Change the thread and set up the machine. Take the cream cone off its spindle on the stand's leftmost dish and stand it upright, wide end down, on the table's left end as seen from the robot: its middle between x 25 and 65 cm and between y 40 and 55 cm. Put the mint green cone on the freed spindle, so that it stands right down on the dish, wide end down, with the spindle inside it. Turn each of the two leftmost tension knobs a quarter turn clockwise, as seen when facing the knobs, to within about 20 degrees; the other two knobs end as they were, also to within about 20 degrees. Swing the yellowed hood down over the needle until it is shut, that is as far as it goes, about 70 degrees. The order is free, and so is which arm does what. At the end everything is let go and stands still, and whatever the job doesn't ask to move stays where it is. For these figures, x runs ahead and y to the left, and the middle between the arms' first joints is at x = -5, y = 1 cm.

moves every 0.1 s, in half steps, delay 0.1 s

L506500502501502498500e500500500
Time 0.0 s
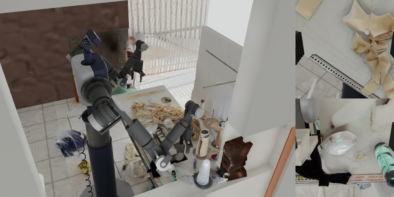C533 R558799556498600499537500407075e517765512 L478789748491599495588505454075e447763712

L521504506504504495500e498502499
L542504513510508491500e498504499
L562504518514512486500e496504499
L582502520518516481500e496506499
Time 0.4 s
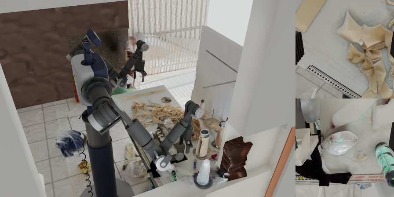C533 R558799556498600499537500407075e517765512 L485788750497600502586504450075e447763713

L601498517522522477500e494508500
L619492509526526474500e494508500
L633488497526528472500e494508498
L643480482525532469500e494508498
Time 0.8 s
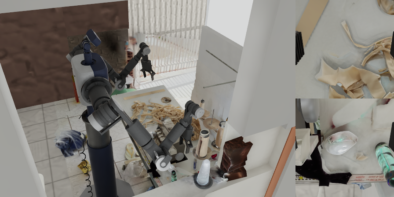C533 R558799556498600499537500407075e517765512 L509786754517597519577499436075e446764713

L651472462524536467500e494508500
L655466437522540466500e494508498
L653462411522542466500e494510498
L643460385519542464500e493510495
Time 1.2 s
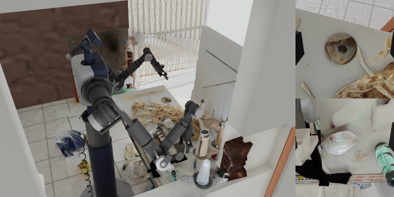C533 R558799556498600499537500407075e517765512 L543778744548583528555496416075e445765713

L631460363515544463500e491512494
L615460344512546464500e491512494
L594464327511546468500e494510493
L572468316508546471500e494508493
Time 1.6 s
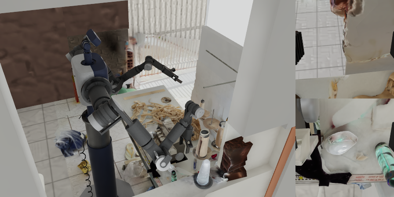C533 R558799556498600499537500407075e517765512 L571768714576563515522497403075e444767712

L549472315505544472500e494508493
L529476322502540475500e492510493
L512480330500536478500e495508491
L499484347499532482500e494506493
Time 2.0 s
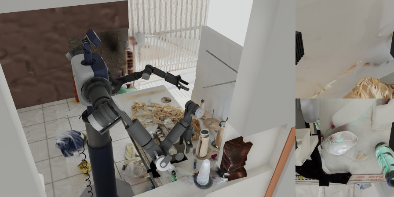C533 R558799556498600499537500407075e517765512 L581760675589544491490500401075e443769711

L490488369498530484500e493508495
L486492395496524488500e493506495
L487496426497516492500e495504496
L491498458497508497500e499502497
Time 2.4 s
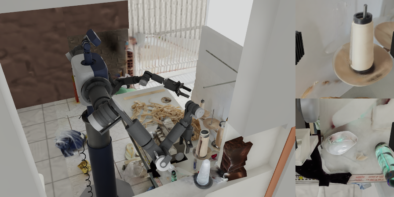C533 R558799556498600499537500407075e517765512 L579758649590534472470502405075e442770710

L495500485e499502497
hold
hold
hold
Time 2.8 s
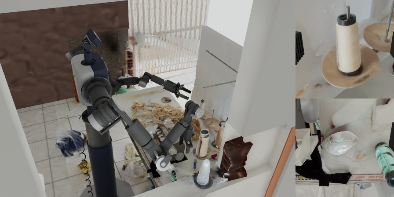C533 R558799556498600499537500407075e517765512 L578758645589533470468501405075e442770710

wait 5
L507504499e503498499
L526514493e510492491
L548528489e518486483
L561538484501498498500e525480476
L564546481e526476472
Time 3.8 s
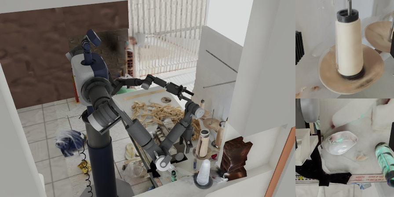C533 R558799556498600499537500407075e517765512 L585763644589533470468501405075e444769707

L557552476e527474470
L548548476e525474471
L536538480501502503500e520478478
L520524489e512486486
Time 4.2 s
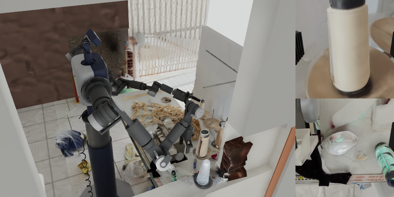C533 R558799556498600499537500407075e517765512 L597773639590533470468501405075e449764702

L508506497e504494495
hold
hold
hold
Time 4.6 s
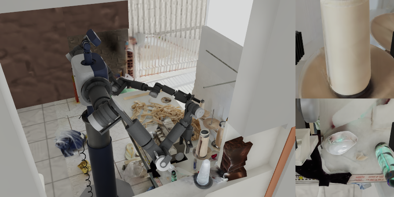C533 R558799556498600499537500407075e517765512 L598775638589534470468501405075e450763701

hold
L500500500500500500492
L500500500500500500492
L500500500500500500483
L500500500500500500483
L501500498500500500483
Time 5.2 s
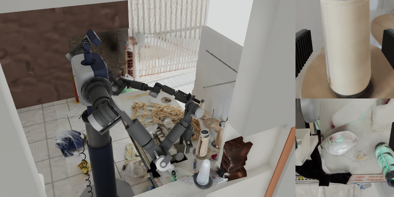C533 R558799556498600499537500407075e517765512 L598775638589534470468501405058e450762701

L500500500500500500483
L500500500500500500483
L500500500500500500483
L500500500500500500483
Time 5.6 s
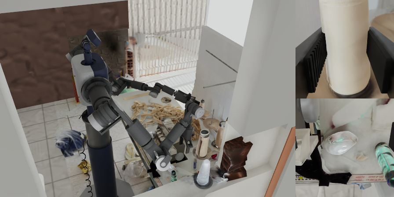C533 R558799556498600499537500407075e517765512 L598775638589534470468501405034e450762700

L500500500500500500492
L500498500500500500492
L500476500500500500492
L500454500
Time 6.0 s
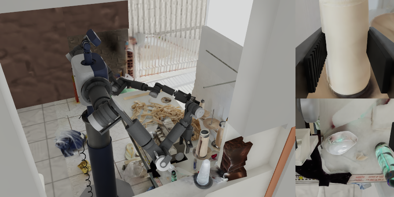C533 R558799556498600499537500407075e517765512 L598775638589534470468501405034e451762701

L500424500
L500402500e536452540
L503392499e541440542
L504388501
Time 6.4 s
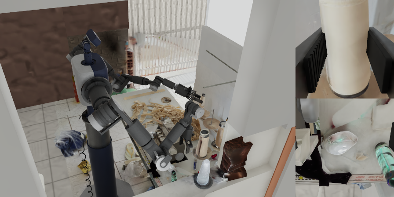C533 R558799556498600499537500407075e517765512 L598759638589535470468500405034e456755705

L500388504
L497390501
L472402510
L449412520e507474548
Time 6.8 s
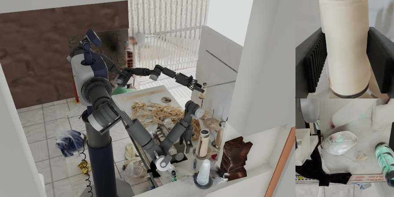C533 R558799556498600499537500407075e517765512 L597737639589534470468501405034e462745710

L433426527e498486558
L424436532
L422440529
L424442528
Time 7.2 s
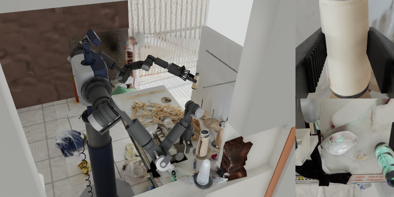C533 R558799556498600499537500407075e517765512 L582722644589534470468501405034e462742719

L439454523
L454464518
L477480510
L495492502
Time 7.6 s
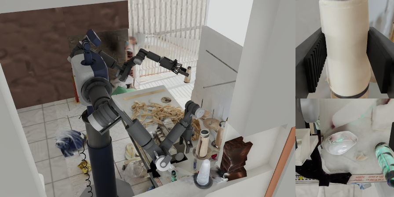C533 R558799556498600499537500407075e517765512 L571714648589534470468501405034e461741724

hold
hold
L503504508498500499490e495508502
L511516526492496499490e484528507
L522534558483490500490e468552511
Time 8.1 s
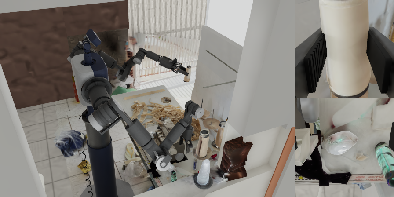C533 R558799556498600499537500407075e517765512 L571713649590533470468500405034e460742725

L528560591476484501490e449574514
L529586622474478500490e429592516
L521612651474472500490e408604515
L505640675476470501490e386612514
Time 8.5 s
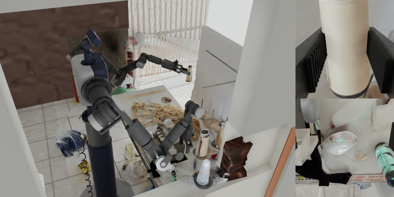C533 R558799556498600499537500407075e517765512 L577725670594526477480483403034e448758728

L484662694478466500490e364612512
L453682707484464502490e344604506
L419696705492466503490e328592504
L388706698500468506490e313576498
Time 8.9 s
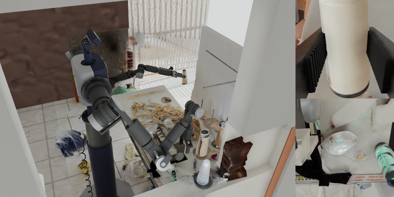C533 R558799556498600499537500407075e517765512 L572756711598521497503470405034e420779730

L358702680508472507490e306556495
L338684657513478510490e307534493
L325670628516486513490e314512492
L322650605518490514490e323494491
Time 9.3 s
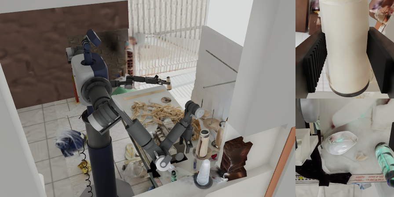C533 R558799556498600499537500407075e517765512 L543792747596523516521477405034e382790729

L326628578519496516490e340480491
L340606554521502517490e359470492
L361586534517504516490e381466495
L386568521514504514490e406466497
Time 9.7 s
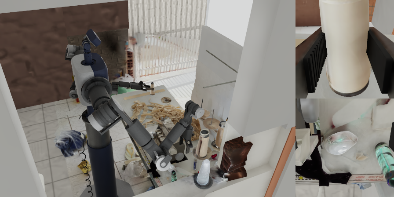C533 R558799556498600499537500407075e517765512 L510814761594529521523493403034e351786728

L416546511509506510490e434472497
L450530506505504509490e462482498
L480512503e486494498
L496502500
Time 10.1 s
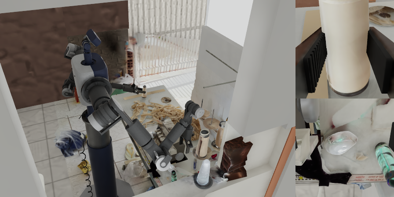C533 R558799556498600499537500407075e517765512 L495823764592534520521501402034e338782727

hold
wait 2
L500502500
L500504500
L500504500
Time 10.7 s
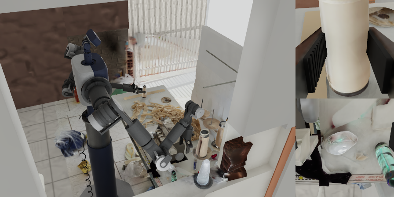C533 R558799556498600499537500407075e517765512 L495823764592534520521500402034e338781727

L500504500
L500506500
L500506500
L500506500
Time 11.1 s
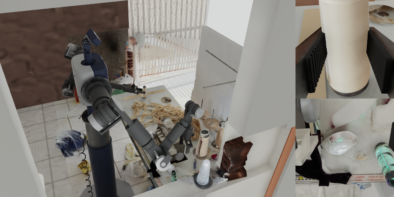C533 R558799556498600499537500407075e517765512 L495824764592534519520500402034e338782727

L500506500
L500504500
L500504500
L500504500
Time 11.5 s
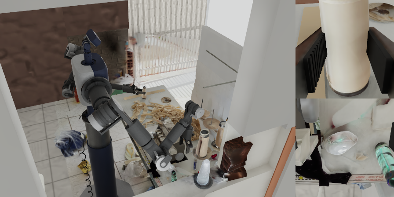C533 R558799556498600499537500407075e517765512 L495825764592534519520500402034e338782726

L500504500
L500506500
L502506501
L501506503
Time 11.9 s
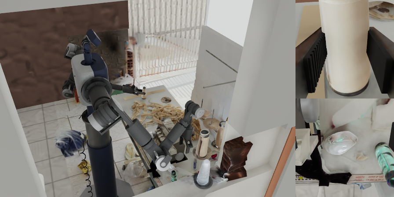C533 R558799556498600499537500407075e517765512 L495826764592534519520500402034e339782725

L499504502
L500504500
L500508500
L500508500
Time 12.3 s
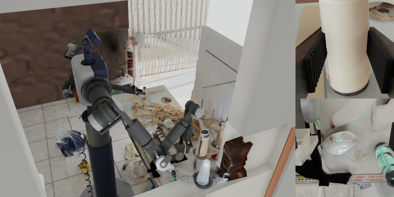C533 R558799556498600499537500407075e517765512 L496826764592533519520500402034e339783724

L500500500
L500500500
hold
hold
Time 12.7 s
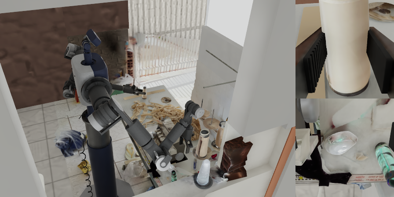C533 R558799556498600499537500407075e517765512 L496826764592533520520501402034e340783724

L500502500500500500534
L500502500500500500534
L500500500500500500526
L500500500500500500508
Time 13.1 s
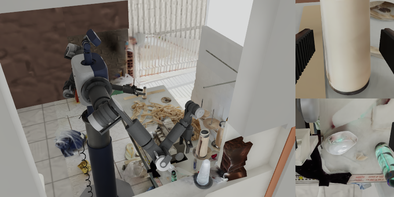C533 R558799556498600499537500407075e517765512 L496826764592533520520501402062e340783724

hold
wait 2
L480484496501500492500
L462468493504500484500
L435458489505498476500
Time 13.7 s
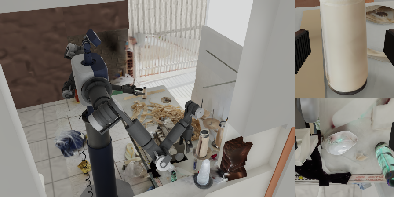C533 R558799556498600499537500407075e517765512 L493824763594529519520501402066e338783719

L422448486503498471500
L429460489501498477500
L443468492503498482500
L470486499502498490500e501498455
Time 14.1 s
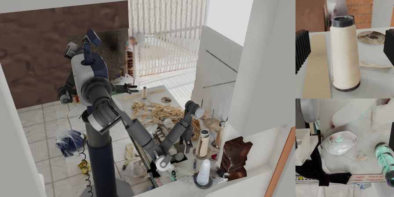C533 R558799556498600499537500407075e517765512 L480813760598510519519501402066e333783699

L491502501e506502479
L497502501
L499500502
hold
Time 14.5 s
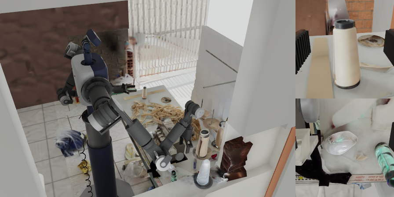C533 R558799556498600499537500407075e517765512 L477812760598507520520501402066e333782694

hold
R500502500498502499500e499500502
R500506496496510500500e498504506
R500512489492520499500e494506510
R497518486488530497500e490510515
R494522483484538496500e488514519
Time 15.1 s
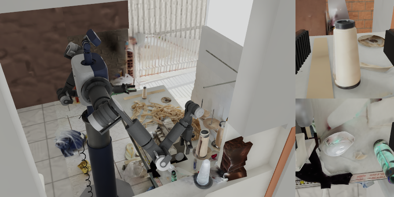C533 R559800554499600495526495404075e517766514 L477812760598507520520501402066e333782694

R492524482481546494500e486514524
R491524479478550491500e484516528
R487524478477554488500e481518531
R484520474476560486500e480518533
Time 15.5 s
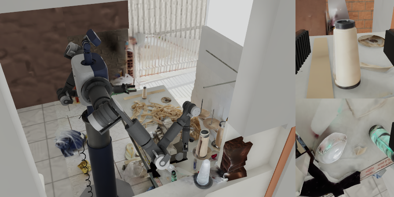C533 R558805548500598479488480403075e514769519 L477812760598507520520501402066e333782694

R482516475475562481500e478518534
R479512477474562479500e477518536
R474506479473560476500e474518537
R474500479474560472500e474516537
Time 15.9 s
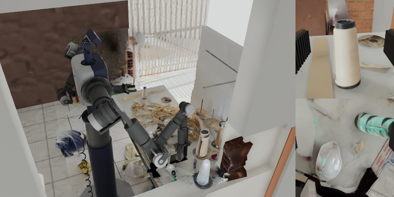C533 R554808542500592461440468426075e509773526 L477812760598507520520501402066e333782694

R473498482475558471500e473516534
R471494486476554469500e474514533
R472490489479548468500e475512531
R473490493482544469500e476512527
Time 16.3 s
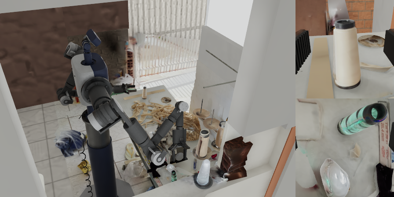C533 R549807537499583444409476467075e504776533 L477812760598507520520501402066e333782694

R473488493483540472500e479508526
R476488497486532477500e482506523
R481490499489524480500e486506518
R487492499492518484500e488504513
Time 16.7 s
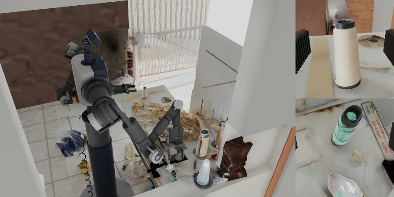C533 R544804535498576435400494496075e500777537 L477812760598507520520501402066e333782694

R491496501495510491500e493502508
R496500500e497502503
hold
hold
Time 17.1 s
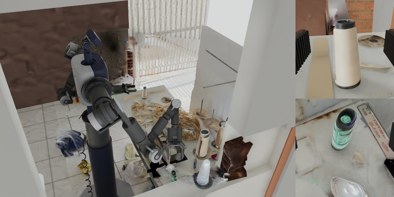C533 R542803535498574432400500503075e498779538 L477812760598507520520501402066e333782694

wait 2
R502528486e483512489
R503594450e445538465
R492642419e415554444
R480620427e425542450
R480554464e465518475
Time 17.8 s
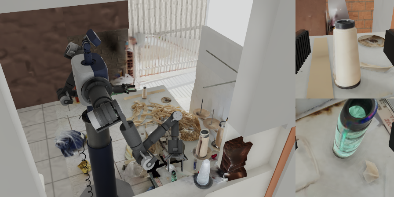C533 R543822525499574433400501503075e489785533 L477812760598507520520501402066e333782694

R491512490
hold
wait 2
R501500498500500500492
R501500498500500500492
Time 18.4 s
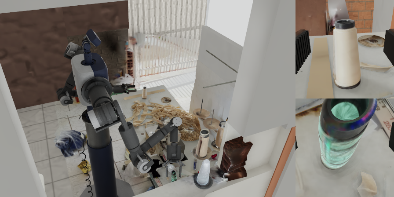C533 R541827522497573432400499503074e485787530 L477812760598507520520501402066e333782694

R500500500500500500483
R500500500500500500483
R500500500500500500483
R500500500500500500483
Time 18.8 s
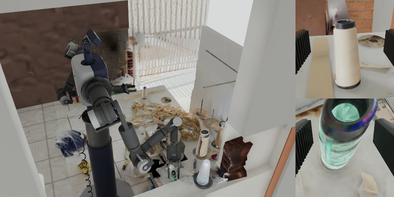C533 R541827522497573432400499503050e485787530 L477812760598507520520501402066e333782694

R500500500500500500483
R500500500500500500483
R500500500500500500483
R500500500500500500483
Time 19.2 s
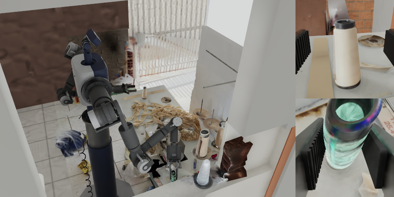C533 R541827522497573432400500503028e485787530 L477812760598507520520501402066e333782694

R500500500500500500483
R500500500500500500492
R500500500500500500492
R504474501500500500492
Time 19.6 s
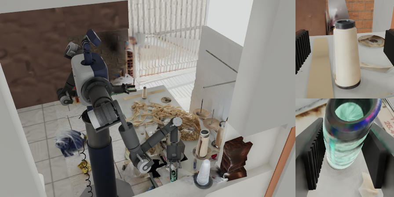C533 R541827522497573432400500503028e486786530 L477812760598507520520501402066e333782694

R507450503
R521426522501494498490
R529410535501488498490
R538414556501482496490
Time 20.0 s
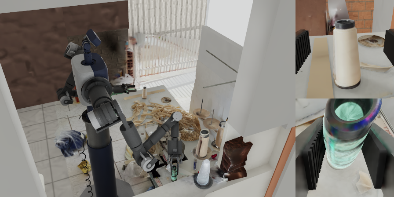C533 R543815525498573432400498501028e491784531 L477812760598507520520501402066e333782694

R542424573501476496490
R541426579501474498490
R539424580501474498490
R539424580501472496490
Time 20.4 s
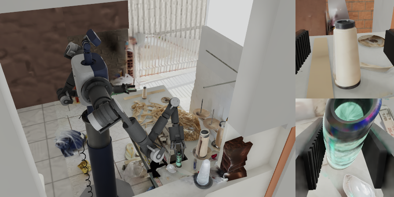C533 R551799539511574433401499483028e502776539 L477812760598507520520501402066e333782694

R538426582501470498490
R536428581501468498490
R535428583501466498490
R534430583501466498490
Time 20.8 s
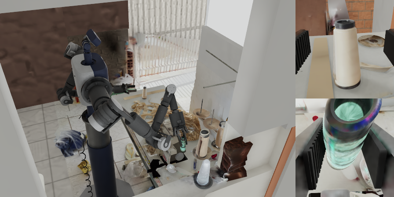C533 R558784556526574438408500461028e510767548 L477812760598507520520501402066e333782694

R531432579503464499490
R529434577501464498490
R528436574501464496490
R525440573501464498490
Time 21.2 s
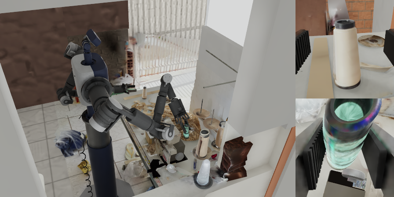C533 R564771572542574447422500437028e515758556 L477812760598507520520501402066e333782694

R525440573501464498490
R525440573501464498490
R525440573501464498490
R525440573501464498490
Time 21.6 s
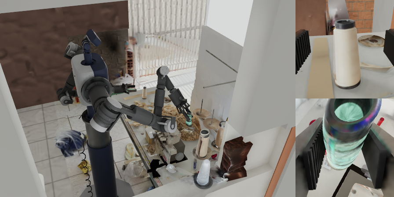C533 R570758588555574461443500418028e518750562 L477812760598507520520501402066e333782694

R525438571501464498490
R525438571500464500490
R524440570502466501490
R524440570503466499490e523448507
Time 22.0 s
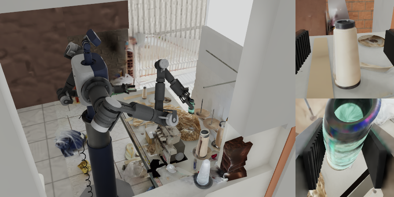C533 R575746604564574479469500405027e521741566 L477812760598507520520501402066e333782694

R524442570501466498490e525448502
R523448550501474498490
R515460538501480498490
R507480520500490500490
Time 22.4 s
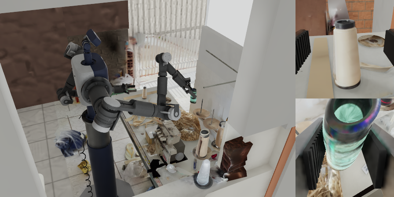C533 R579735617568573495492500400027e524733568 L477812760598507520520501402066e333782694

R503494503
hold
hold
hold
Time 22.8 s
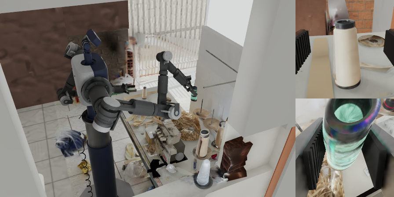C533 R580734619568574496494500400027e524731569 L477812760598507520520501402066e333782694

R506500507e499498502
R523500522e497490512
R542502541e493480523
R553506551499502502490e490472530
R555512557e488466536
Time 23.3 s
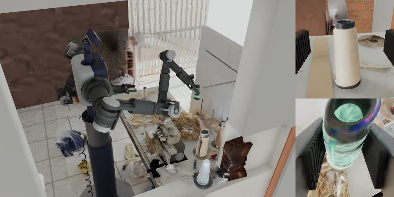C533 R587734625568574497495500400027e524729571 L477812760598507520520501402066e333782694

R552518558497500503490e485464537
R544520552e486464535
R533518541497500503490e487470527
R517516522e491480518
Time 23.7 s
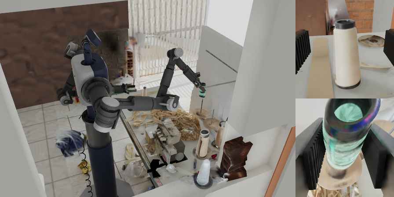C533 R598738636567574495495498400027e521723578 L477812760598507520520501402066e333782694

R504504510e497492507
hold
hold
hold
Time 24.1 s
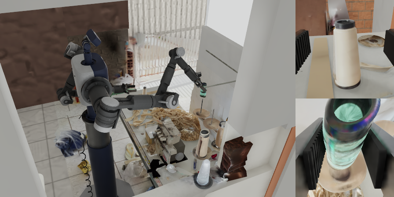C533 R599739639566575494495497400027e520721580 L477812760598507520520501402066e333782694

hold
R500510500
R500522500
R500530500
R500532500
R501530498498498499490e513510479
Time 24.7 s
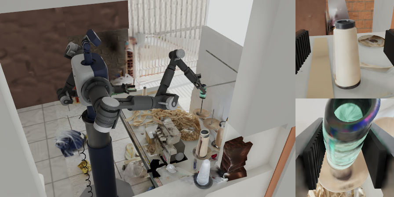C533 R599743639566575495494498400027e520723579 L477812760598507520520501402066e333782694

R501530498e513508477
R504528495
R501526498
R500530500
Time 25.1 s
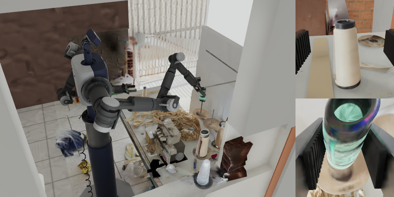C533 R599749639566575495495497400027e521725576 L477812760598507520520501402066e333782694

R500530500
R500530500e508508486
R500530500e509506484
R503516497
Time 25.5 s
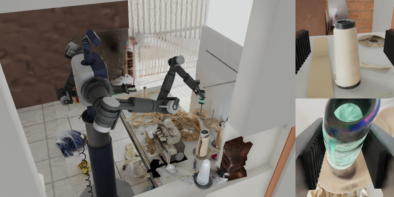C533 R599755640566575495495498400027e521728575 L477812760598507520520501402066e333782694

R501518496
R500526500
R500530500
R500528500
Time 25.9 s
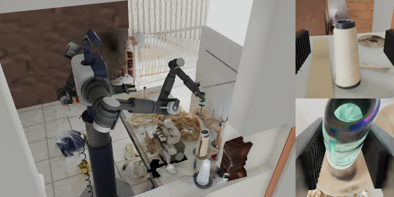C533 R599759640566575495495498400027e521730573 L477812760598507520520501402066e333782694

R501528498e507504488
R501526498e508502486
R503518497
R501516498
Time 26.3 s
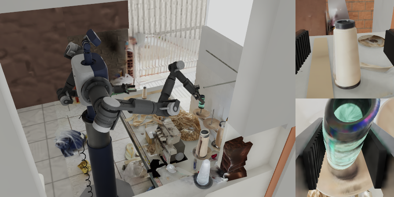C533 R599765640566575495495498400027e522732572 L477812760598507520520501402066e333782694

R499518497
R500516500
R500516500
R498514499
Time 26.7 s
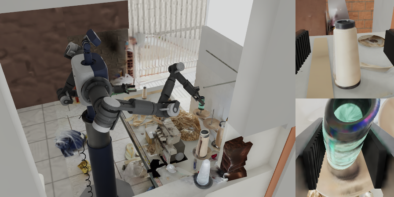C533 R599768640566575495495498400027e522733571 L477812760598507520520501402066e333782694

R499512497e506498491
R501510498e508496490
R503506497
R503508499
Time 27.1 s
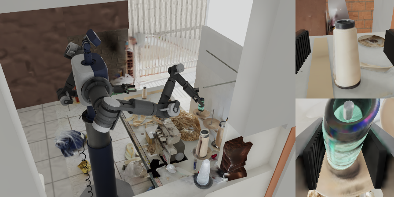C533 R599770640566575495495497400027e522734570 L477812760598507520520501402066e333782694

R500508500
R500508500
R500508500
R498506499
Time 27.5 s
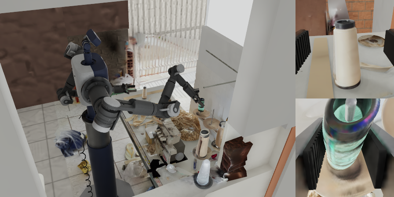C533 R599772640566575495495497400027e522734570 L477812760598507520520501402066e333782694

R501506498
R501506498e507494492
R500506500e507492492
R503502497
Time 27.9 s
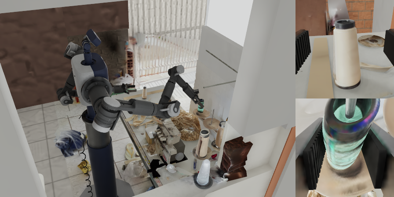C533 R599773640566575495495497400027e522734569 L477812760598507520520501402066e333782694

R501504498
R500504500
R500504500
R500506500
R500506500
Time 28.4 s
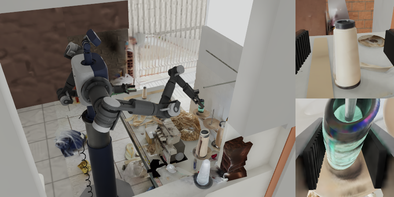C533 R599774640566575495495497400027e523734569 L477812760598507520520501402066e333782694

R498504499
hold
hold
hold
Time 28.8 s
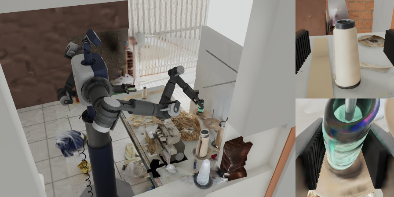C533 R599775640566575495495497400027e523734569 L477812760598507520520501402066e333782694

hold
R500502500
R500504500
R501506498
R503506499
R500506500
R500504500
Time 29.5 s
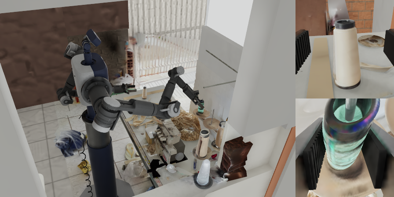C533 R599776640566575495495497400027e522735569 L477812760598507520520501402066e333782694

R500504500
R500504500
R500504500
R500506500
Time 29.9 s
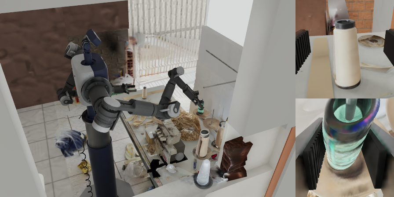C533 R599776640566575495495497400027e522735569 L477812760598507520520501402066e333782694

R500506500e507494494
R500506500e507492494
R500500500
R500500500
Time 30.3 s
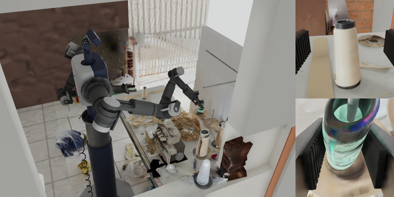C533 R600777640567574495495498400027e523734568 L477812760598507520520501402066e333782694

R500500500
hold
R500500500500500500534
R500500500500500500534
R500500500500500500527
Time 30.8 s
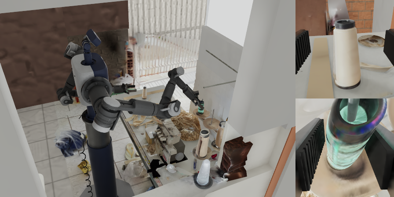C533 R599777640567574495495498400042e523734568 L477812760598507520520501402066e333782694

R500500500500500500508
hold
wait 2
R484486502
R469472502
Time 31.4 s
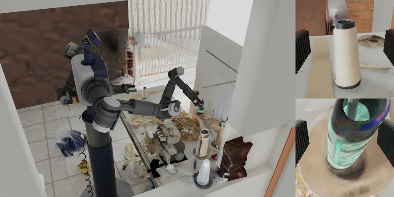C533 R599777640566575495495497400059e523734568 L477812760598507520520501402066e333782694

R454452501498496495500
R441436496495492491500
R447438487491484485500
R458444481487478480500
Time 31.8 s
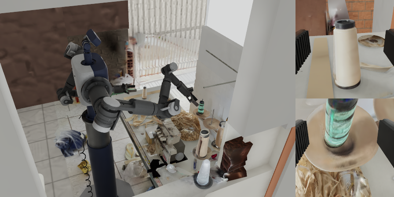C533 R588767639570572495499494400059e524733567 L477812760598507520520501402066e333782694

R460448475485478479500
R462450472483480478500
R463450474485480479500
R462450476484480481500
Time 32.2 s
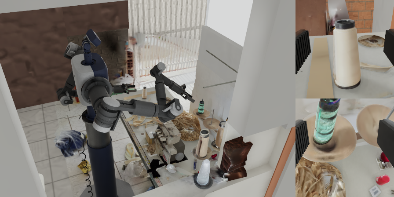C533 R579756633580560499513481403059e528733560 L477812760598507520520501402066e333782694

R471460480487484484500
R479468487492486488500e519472480
R490484494496494494500e513478488
R501490496
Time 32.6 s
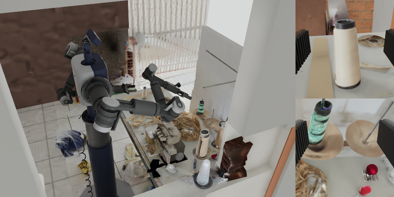C533 R573749629586552504521471407059e531729556 L477812760598507520520501402066e333782694

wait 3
R501502498498500499500e501502498
R500506494493498495500e499506497
R499512487487498490500e497514497
R497518480482498486500e493520497
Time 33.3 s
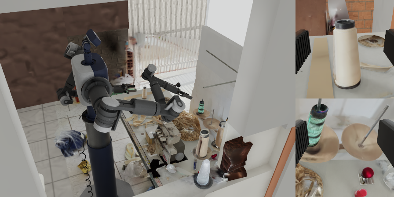C533 R574748628587549502520467408059e531729556 L477812760598507520520501402066e333782694

R493522475477498482500e491524496
R490524472472496478500e489530496
R483522472469494475500e487534495
R475520471467494474500e484536496
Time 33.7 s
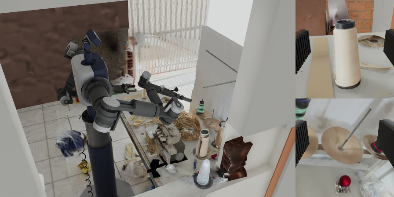C533 R573752622594534496515448416059e529734555 L477812760598507520520501402066e333782694

R466516473464492471500e483538495
R456514476465490469500e481540494
R448508479469490466500e481542494
R438506483469488466500e479542494
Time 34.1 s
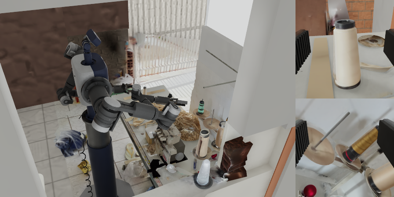C533 R566753616599509495504427432059e526742553 L477812760598507520520501402066e333782694

R426506485470486466500e477540493
R417502486474484468500e477540493
R411502486478484469500e477538493
R405500483484484470500e476538495
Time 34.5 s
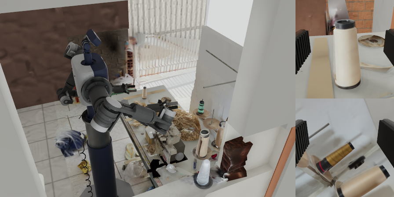C533 R550752612598483505488415448059e522750552 L477812760598507520520501402066e333782694

R403502483484482474500e477536493
R405502479487482478500e477532493
R409502474491482479500e479530494
R414502474494482483500e479528494
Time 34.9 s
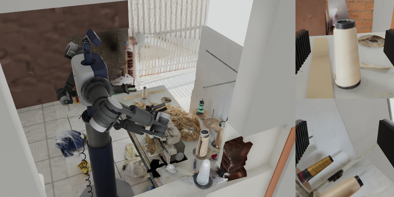C533 R530751607592464519476414454059e517757550 L477812760598507520520501402066e333782694

R421498472499484487500e480526496
R430498472500484489500e482522497
R440502473499486491500e484518496
R450502475500488494500e486516497
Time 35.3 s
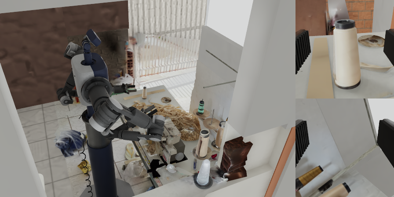C533 R514750601584455529473417452059e513762549 L477812760598507520520501402066e333782694

R461500478500490496500e490512498
R474500485499494497500e492508499
R486502492501496498500e496506500
R494502498e497502501
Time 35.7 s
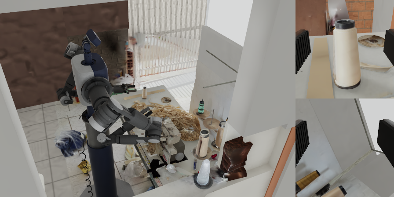C533 R507750596581453534473418450059e511765549 L477812760598507520520501402066e333782694

hold
hold
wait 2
R500516500488506502500e493512484
R503560503461516506500e475542440
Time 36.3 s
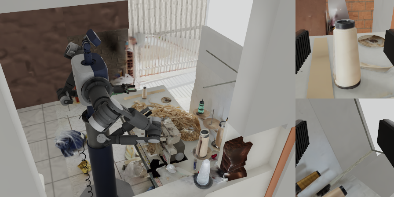C533 R506750596581453535473417451059e510766547 L477812760598507520520501402066e333782694

R507618499433526512500e451568387
R512668481413530517500e429576355
R511690463409524522500e420564347
R509676445423516521500e426542362
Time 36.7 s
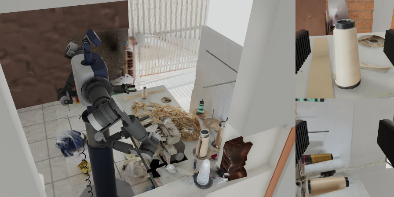C533 R507776597590480539477403504059e500777527 L477812760598507520520501402066e333782694

R500620457451508515500e450520411
R500552474480504507500e477508461
R499510491
hold
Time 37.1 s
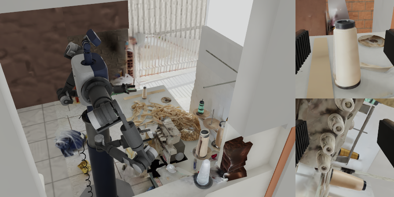C533 R508797590593500537486407534059e491782510 L477812760598507520520501402066e333782694

hold
hold
R524502503e516492498
R571502511e546474493
R582498511e551470492
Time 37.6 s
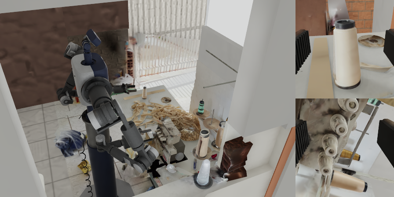C533 R512798591593500538486407535059e493781510 L477812760598507520520501402066e333782694

R544494503e526484495
R512494498
hold
hold
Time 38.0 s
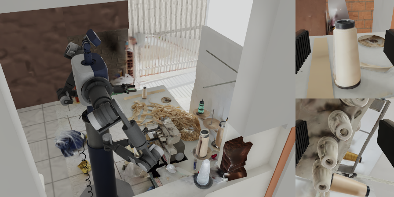C533 R520797592593500537486407534059e499778509 L477812760598507520520501402066e333782694

hold
R500500500500500500493
R500500500500500500493
R500500500500500500487
R500500500500500500487
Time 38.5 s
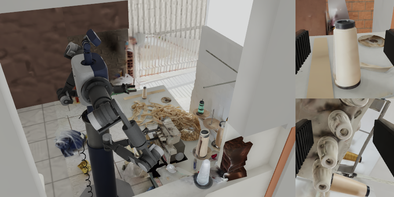C533 R520797592593500537486407534051e499778509 L477812760598507520520501402066e333782694

R500500500500500500487
R500500500500500500487
R500500500500500500487
R500500500500500500487
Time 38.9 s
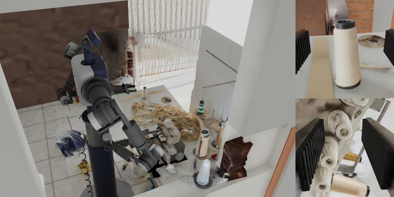C533 R520797592593500537486407534030e499778509 L477812760598507520520501402066e333782694

R500500500500500500487
R500500500500500500488
R500500500500500500490
R500500500500500500493
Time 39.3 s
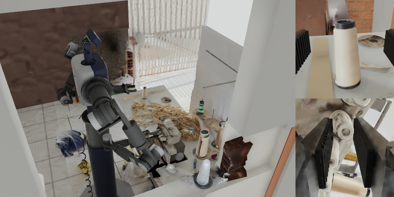C533 R520797592593500537486407535018e499778508 L477812760598507520520501402066e333782694

R500500500500500500493
R500500500543500517490
R500500500583500534490
R501502498589502536490
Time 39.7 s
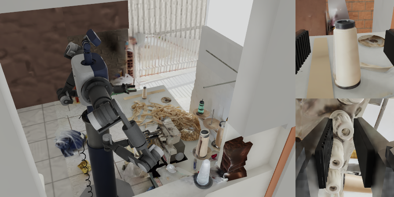C533 R520798592593500537495401512018e498778508 L477812760598507520520501402066e333782694

R501502498589502536490
R501502498548500519514e502500501
R501500498507500505514e510496508
R499498502500500500512
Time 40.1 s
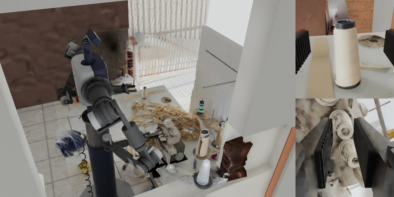C533 R520798592593500537515408464023e496779506 L477812760598507520520501402066e333782694

R499500502500500500505
hold
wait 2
R500500500457500483500
R500500500417500466500
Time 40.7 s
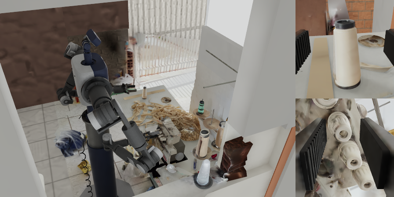C533 R520797592593500537512405470030e497778507 L477812760598507520520501402066e333782694

R499498502409498463500
R499498502409498463500
R501498503452500481493e517492526
R501498503493500497493e510496517
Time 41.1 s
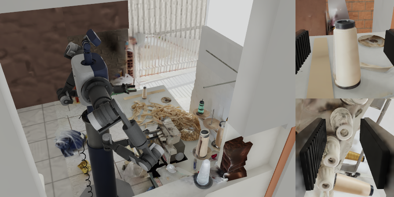C533 R520797592593500537487407533029e500777510 L477812760598507520520501402066e333782694

R500498504503498499487
R500500500503500499487
R500500500500500500489
R499500502500500500490
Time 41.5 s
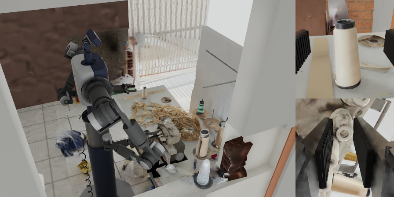C533 R520797592593500537486407534018e501777512 L477812760598507520520501402066e333782694

R500500500500500500493
R500500500500500500493
R500498500541500516490
R500500500583500534490
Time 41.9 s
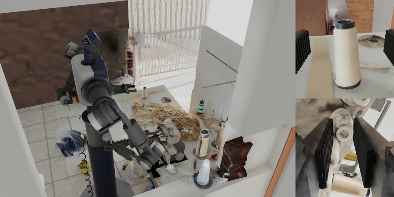C533 R520798592593500537489405528018e501777511 L477812760598507520520501402066e333782694

R501502498591500537490
R499502497588500538490
R499502497547500521524e498500499
R501502498507502503524e505498509
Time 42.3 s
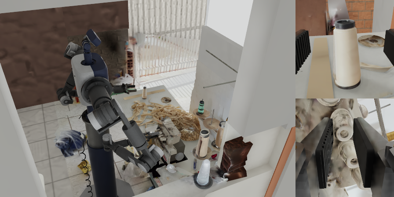C533 R520798592593501537514407466019e498778508 L477812760598507520520501402066e333782694

R501498503501500498520
R499500502500500500505
hold
hold
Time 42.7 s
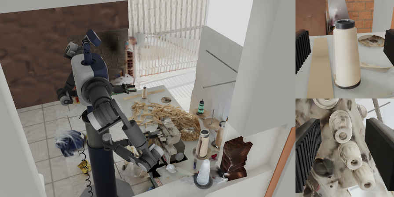C533 R520798592593500537515408463039e499778509 L477812760598507520520501402066e333782694

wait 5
R500500500496500499500e502500501
R499500504487500495500e500500504
R497500507478500491500e500502511
R496500511468500487500e502502516
R494500515459500484500e502502522
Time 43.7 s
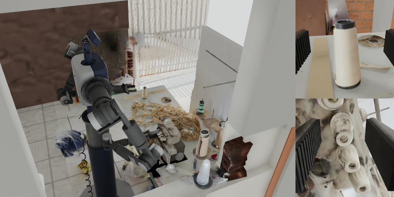C533 R519798593593500537510404476039e499778510 L477812760598507520520501402066e333782694

R493500517455500482500e503502525
R493498519455498482500e503500525
R493498519455498482500e502500522
R493498517459500484500e499502523
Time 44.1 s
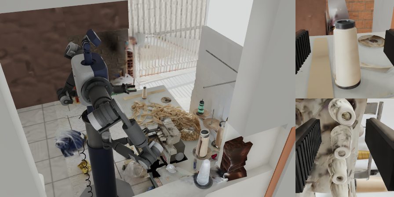C533 R518798596593500537496401510039e499778515 L477812760598507520520501402066e333782694

R495498513467500487500e500502522
R496496511474500490500e502500516
R497498507485500494500e501500509
R499500504e500500504
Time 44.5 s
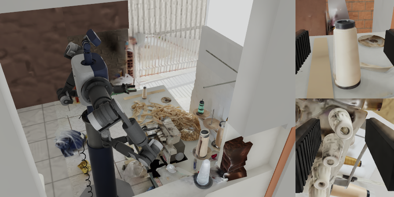C533 R517797599593500537487406533039e499779519 L477812760598507520520501402066e333782694

hold
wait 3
R502500501499500497493
R502500501499500497493
R500500500500500500487
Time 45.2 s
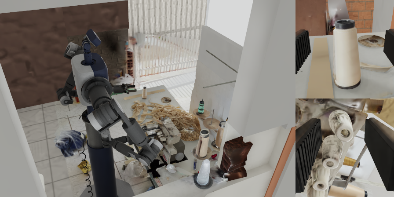C533 R517797599593500537486407534035e499779519 L477812760598507520520501402066e333782694

R500498500500500500487
R500500500500500500487
R500500500500500500488
R500500500500500500489
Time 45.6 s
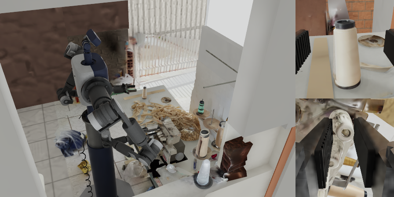C533 R517797599593500537486407535019e499779519 L477812760598507520520501402066e333782694

R500500500500500500493
R500500500500500500493
R500500500543500517493
R500500500583500534490
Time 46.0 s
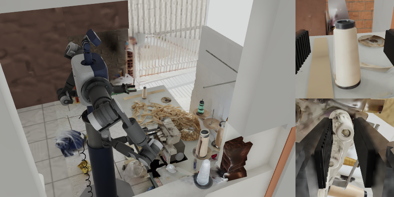C533 R517798599593500537489405528019e499779519 L477812760598507520520501402066e333782694

R499502497589500536490
R499502497589500536490
R501502498547500521514e500500496
R501502498507500505514e507498505
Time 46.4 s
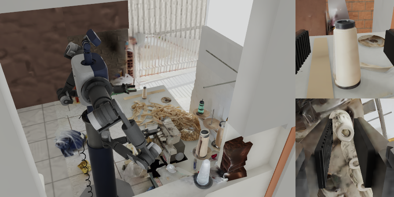C533 R517798599593500537514407466019e496780515 L477812760598507520520501402066e333782694

R500498500500500500512
hold
hold
hold
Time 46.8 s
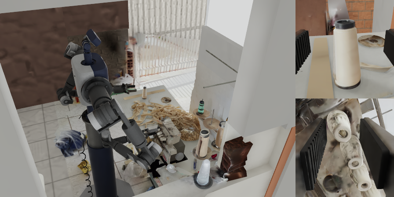C533 R517797599593500537515408464030e497780516 L477812760598507520520501402066e333782694

hold
R500500500459500484500
R500500500417500466500
R499498502410500461500
R500498504412498462500
R500498504452498481493e519488527
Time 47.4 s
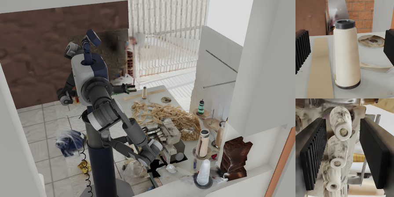C533 R517797599593500537491403522030e499779519 L477812760598507520520501402066e333782694

R501496503493500497493e510494517
R500496504500500500487
R500500500500500500487
R500500500500500500489
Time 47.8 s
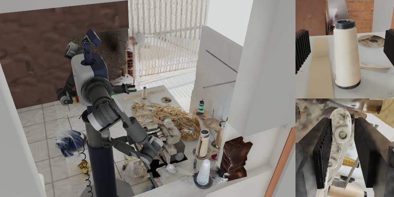C533 R517797599593500537486407534018e501777522 L477812760598507520520501402066e333782694

R500500500500500500490
R500500500500500500494
R500500500500500500494
R500500500543500517494
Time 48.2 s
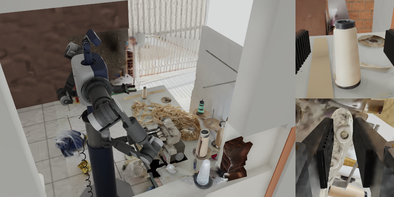C533 R517797599593500537487407535017e501778522 L477812760598507520520501402066e333782694

R500500500583500534490
R499502497591500537490
R500502496589500536490
R500502496547502521537e495502496
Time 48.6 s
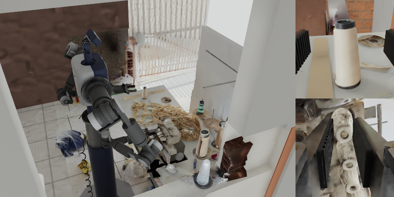C533 R517798599593500537510403476017e499779518 L477812760598507520520501402066e333782694

R501502498507502505537e503498508
R501498503501500498530
R500500500500500500511
hold
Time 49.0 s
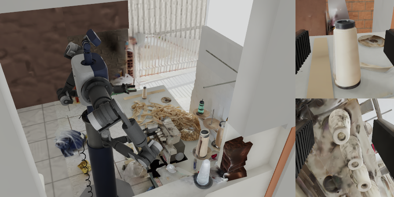C533 R517797599593500537515408463051e498779518 L477812760598507520520501402066e333782694

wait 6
R483488493490500492500
R467476487481498484500
R460474492478498480500
R460472497477502476500
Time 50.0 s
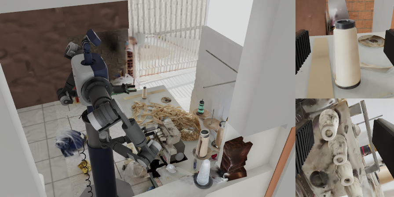C533 R513794597593496537507404473051e497780519 L477812760598507520520501402066e333782694

R467456519479500477460e497502544
R473440539480496479460e511492554
R489440548487494478460
R504450545492494477480
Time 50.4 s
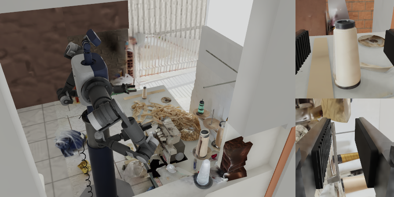C533 R507784601591486539489401489011e497780527 L477812760598507520520501402066e333782694

R521456539497498486500
R538458535
R527474519
R507490503e513490510
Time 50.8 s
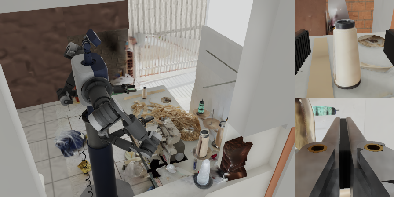C533 R512775609589479541481402491000e501777532 L477812760598507520520501402066e333782694

Re508494507
hold
hold
R507510503
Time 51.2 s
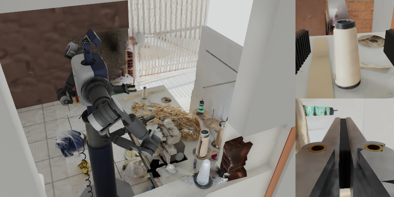C533 R512774609589479541481402491000e503776533 L477812760598507520520501402066e333782694

R513520505
R515522506
R509514504
R502516501
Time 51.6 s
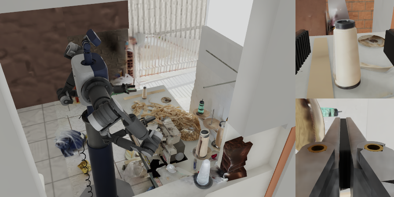C533 R514778610589479541481402490000e503776533 L477812760598507520520501402066e333782694

R500524500e501498507
R500528500e499500508
R499526502
R500526500
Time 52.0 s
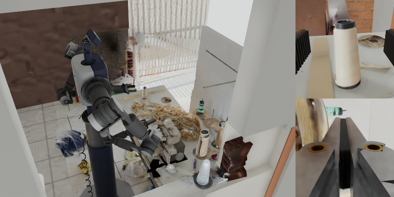C533 R515782610589479540481402490000e502776533 L477812760598507520520501402066e333782694

R498526499
R500522500
R500516500
R501514498
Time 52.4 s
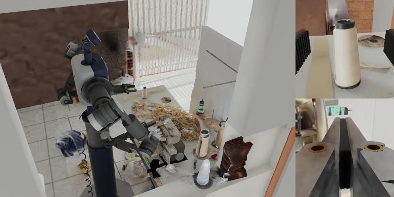C533 R515787610589479541481402490000e500777533 L477812760598507520520501402066e333782694

R500516500
R502514501
R502514501e504498506
R502512501e503496508
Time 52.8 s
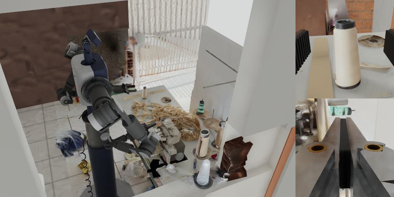C533 R515791610589479541481402491000e499778532 L477812760598507520520501402066e333782694

R499510502
R502508501
R502506501
R500508500
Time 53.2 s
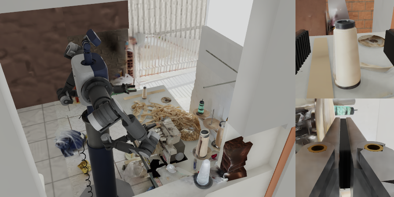C533 R515792611589479541481402491000e499778533 L477812760598507520520501402066e333782694

R500508500
R500506500
R502506501
R502506501
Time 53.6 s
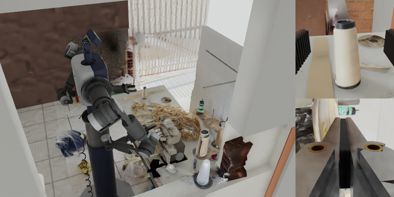C533 R515794611589479541481402491000e498778533 L477812760598507520520501402066e333782694

R500506500
R500504500
R500504500
R500506500
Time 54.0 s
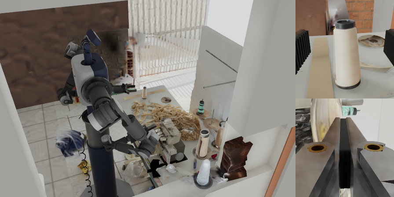C533 R515795611589479541481402491000e498778533 L477812760598507520520501402066e333782694

R500506500
R500504500
R502504501
R502504501
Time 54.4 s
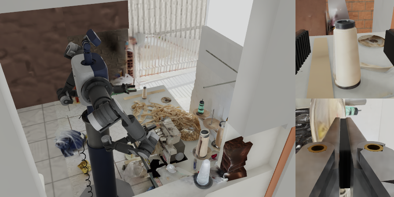C533 R515796611589479541481402491000e498779533 L477812760598507520520501402066e333782694

R500506500
R500504500
hold
hold
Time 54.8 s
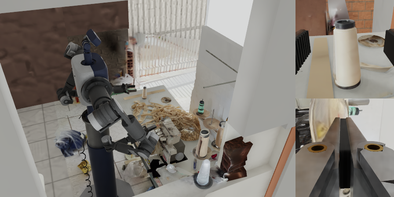C533 R516797611589479541481402491000e497779533 L477812760598507520520501402066e333782694

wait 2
R500502500
R502504501
R502504501
R500506500
R500506500
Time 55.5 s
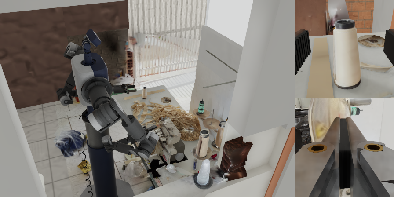C533 R516798611589479541481402491000e497779533 L477812760598507520520501402066e333782694

R500506500
R502504501
R502504501
R500506500
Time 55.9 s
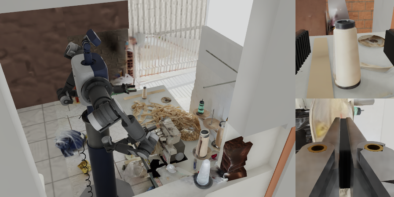C533 R516798611589479541481402491000e497779533 L477812760598507520520501402066e333782694

R500500500
R500500500
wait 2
R472476489500500500537
R444452478500500500537
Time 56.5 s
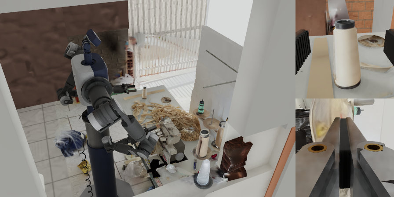C533 R515798611589478540480402491003e496780533 L477812760598507520520501402066e333782694

R434446477499498502531
R434446477499498502512
R462470487
R489496500
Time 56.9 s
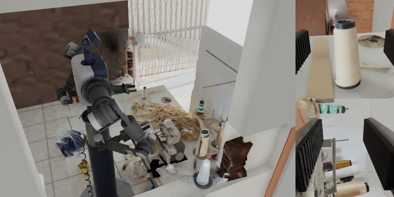C533 R503787606589479541481402492036e494781534 L477812760598507520520501402066e333782694

hold
hold
hold
hold
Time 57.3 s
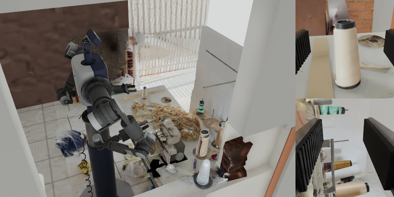C533 R502787606589479541481402491036e494781534 L477812760598507520520501402066e333782694

hold
hold
hold
hold
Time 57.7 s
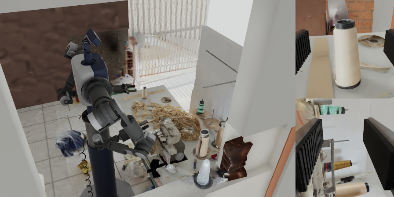C533 R502787606589479541481402491036e494781534 L477812760598507520520501402066e333782694

hold
hold
hold
hold
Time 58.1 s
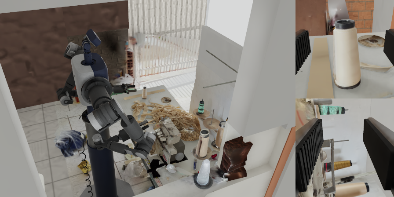C533 R502787606589479541481402491036e494781534 L477812760598507520520501402066e333782694

done
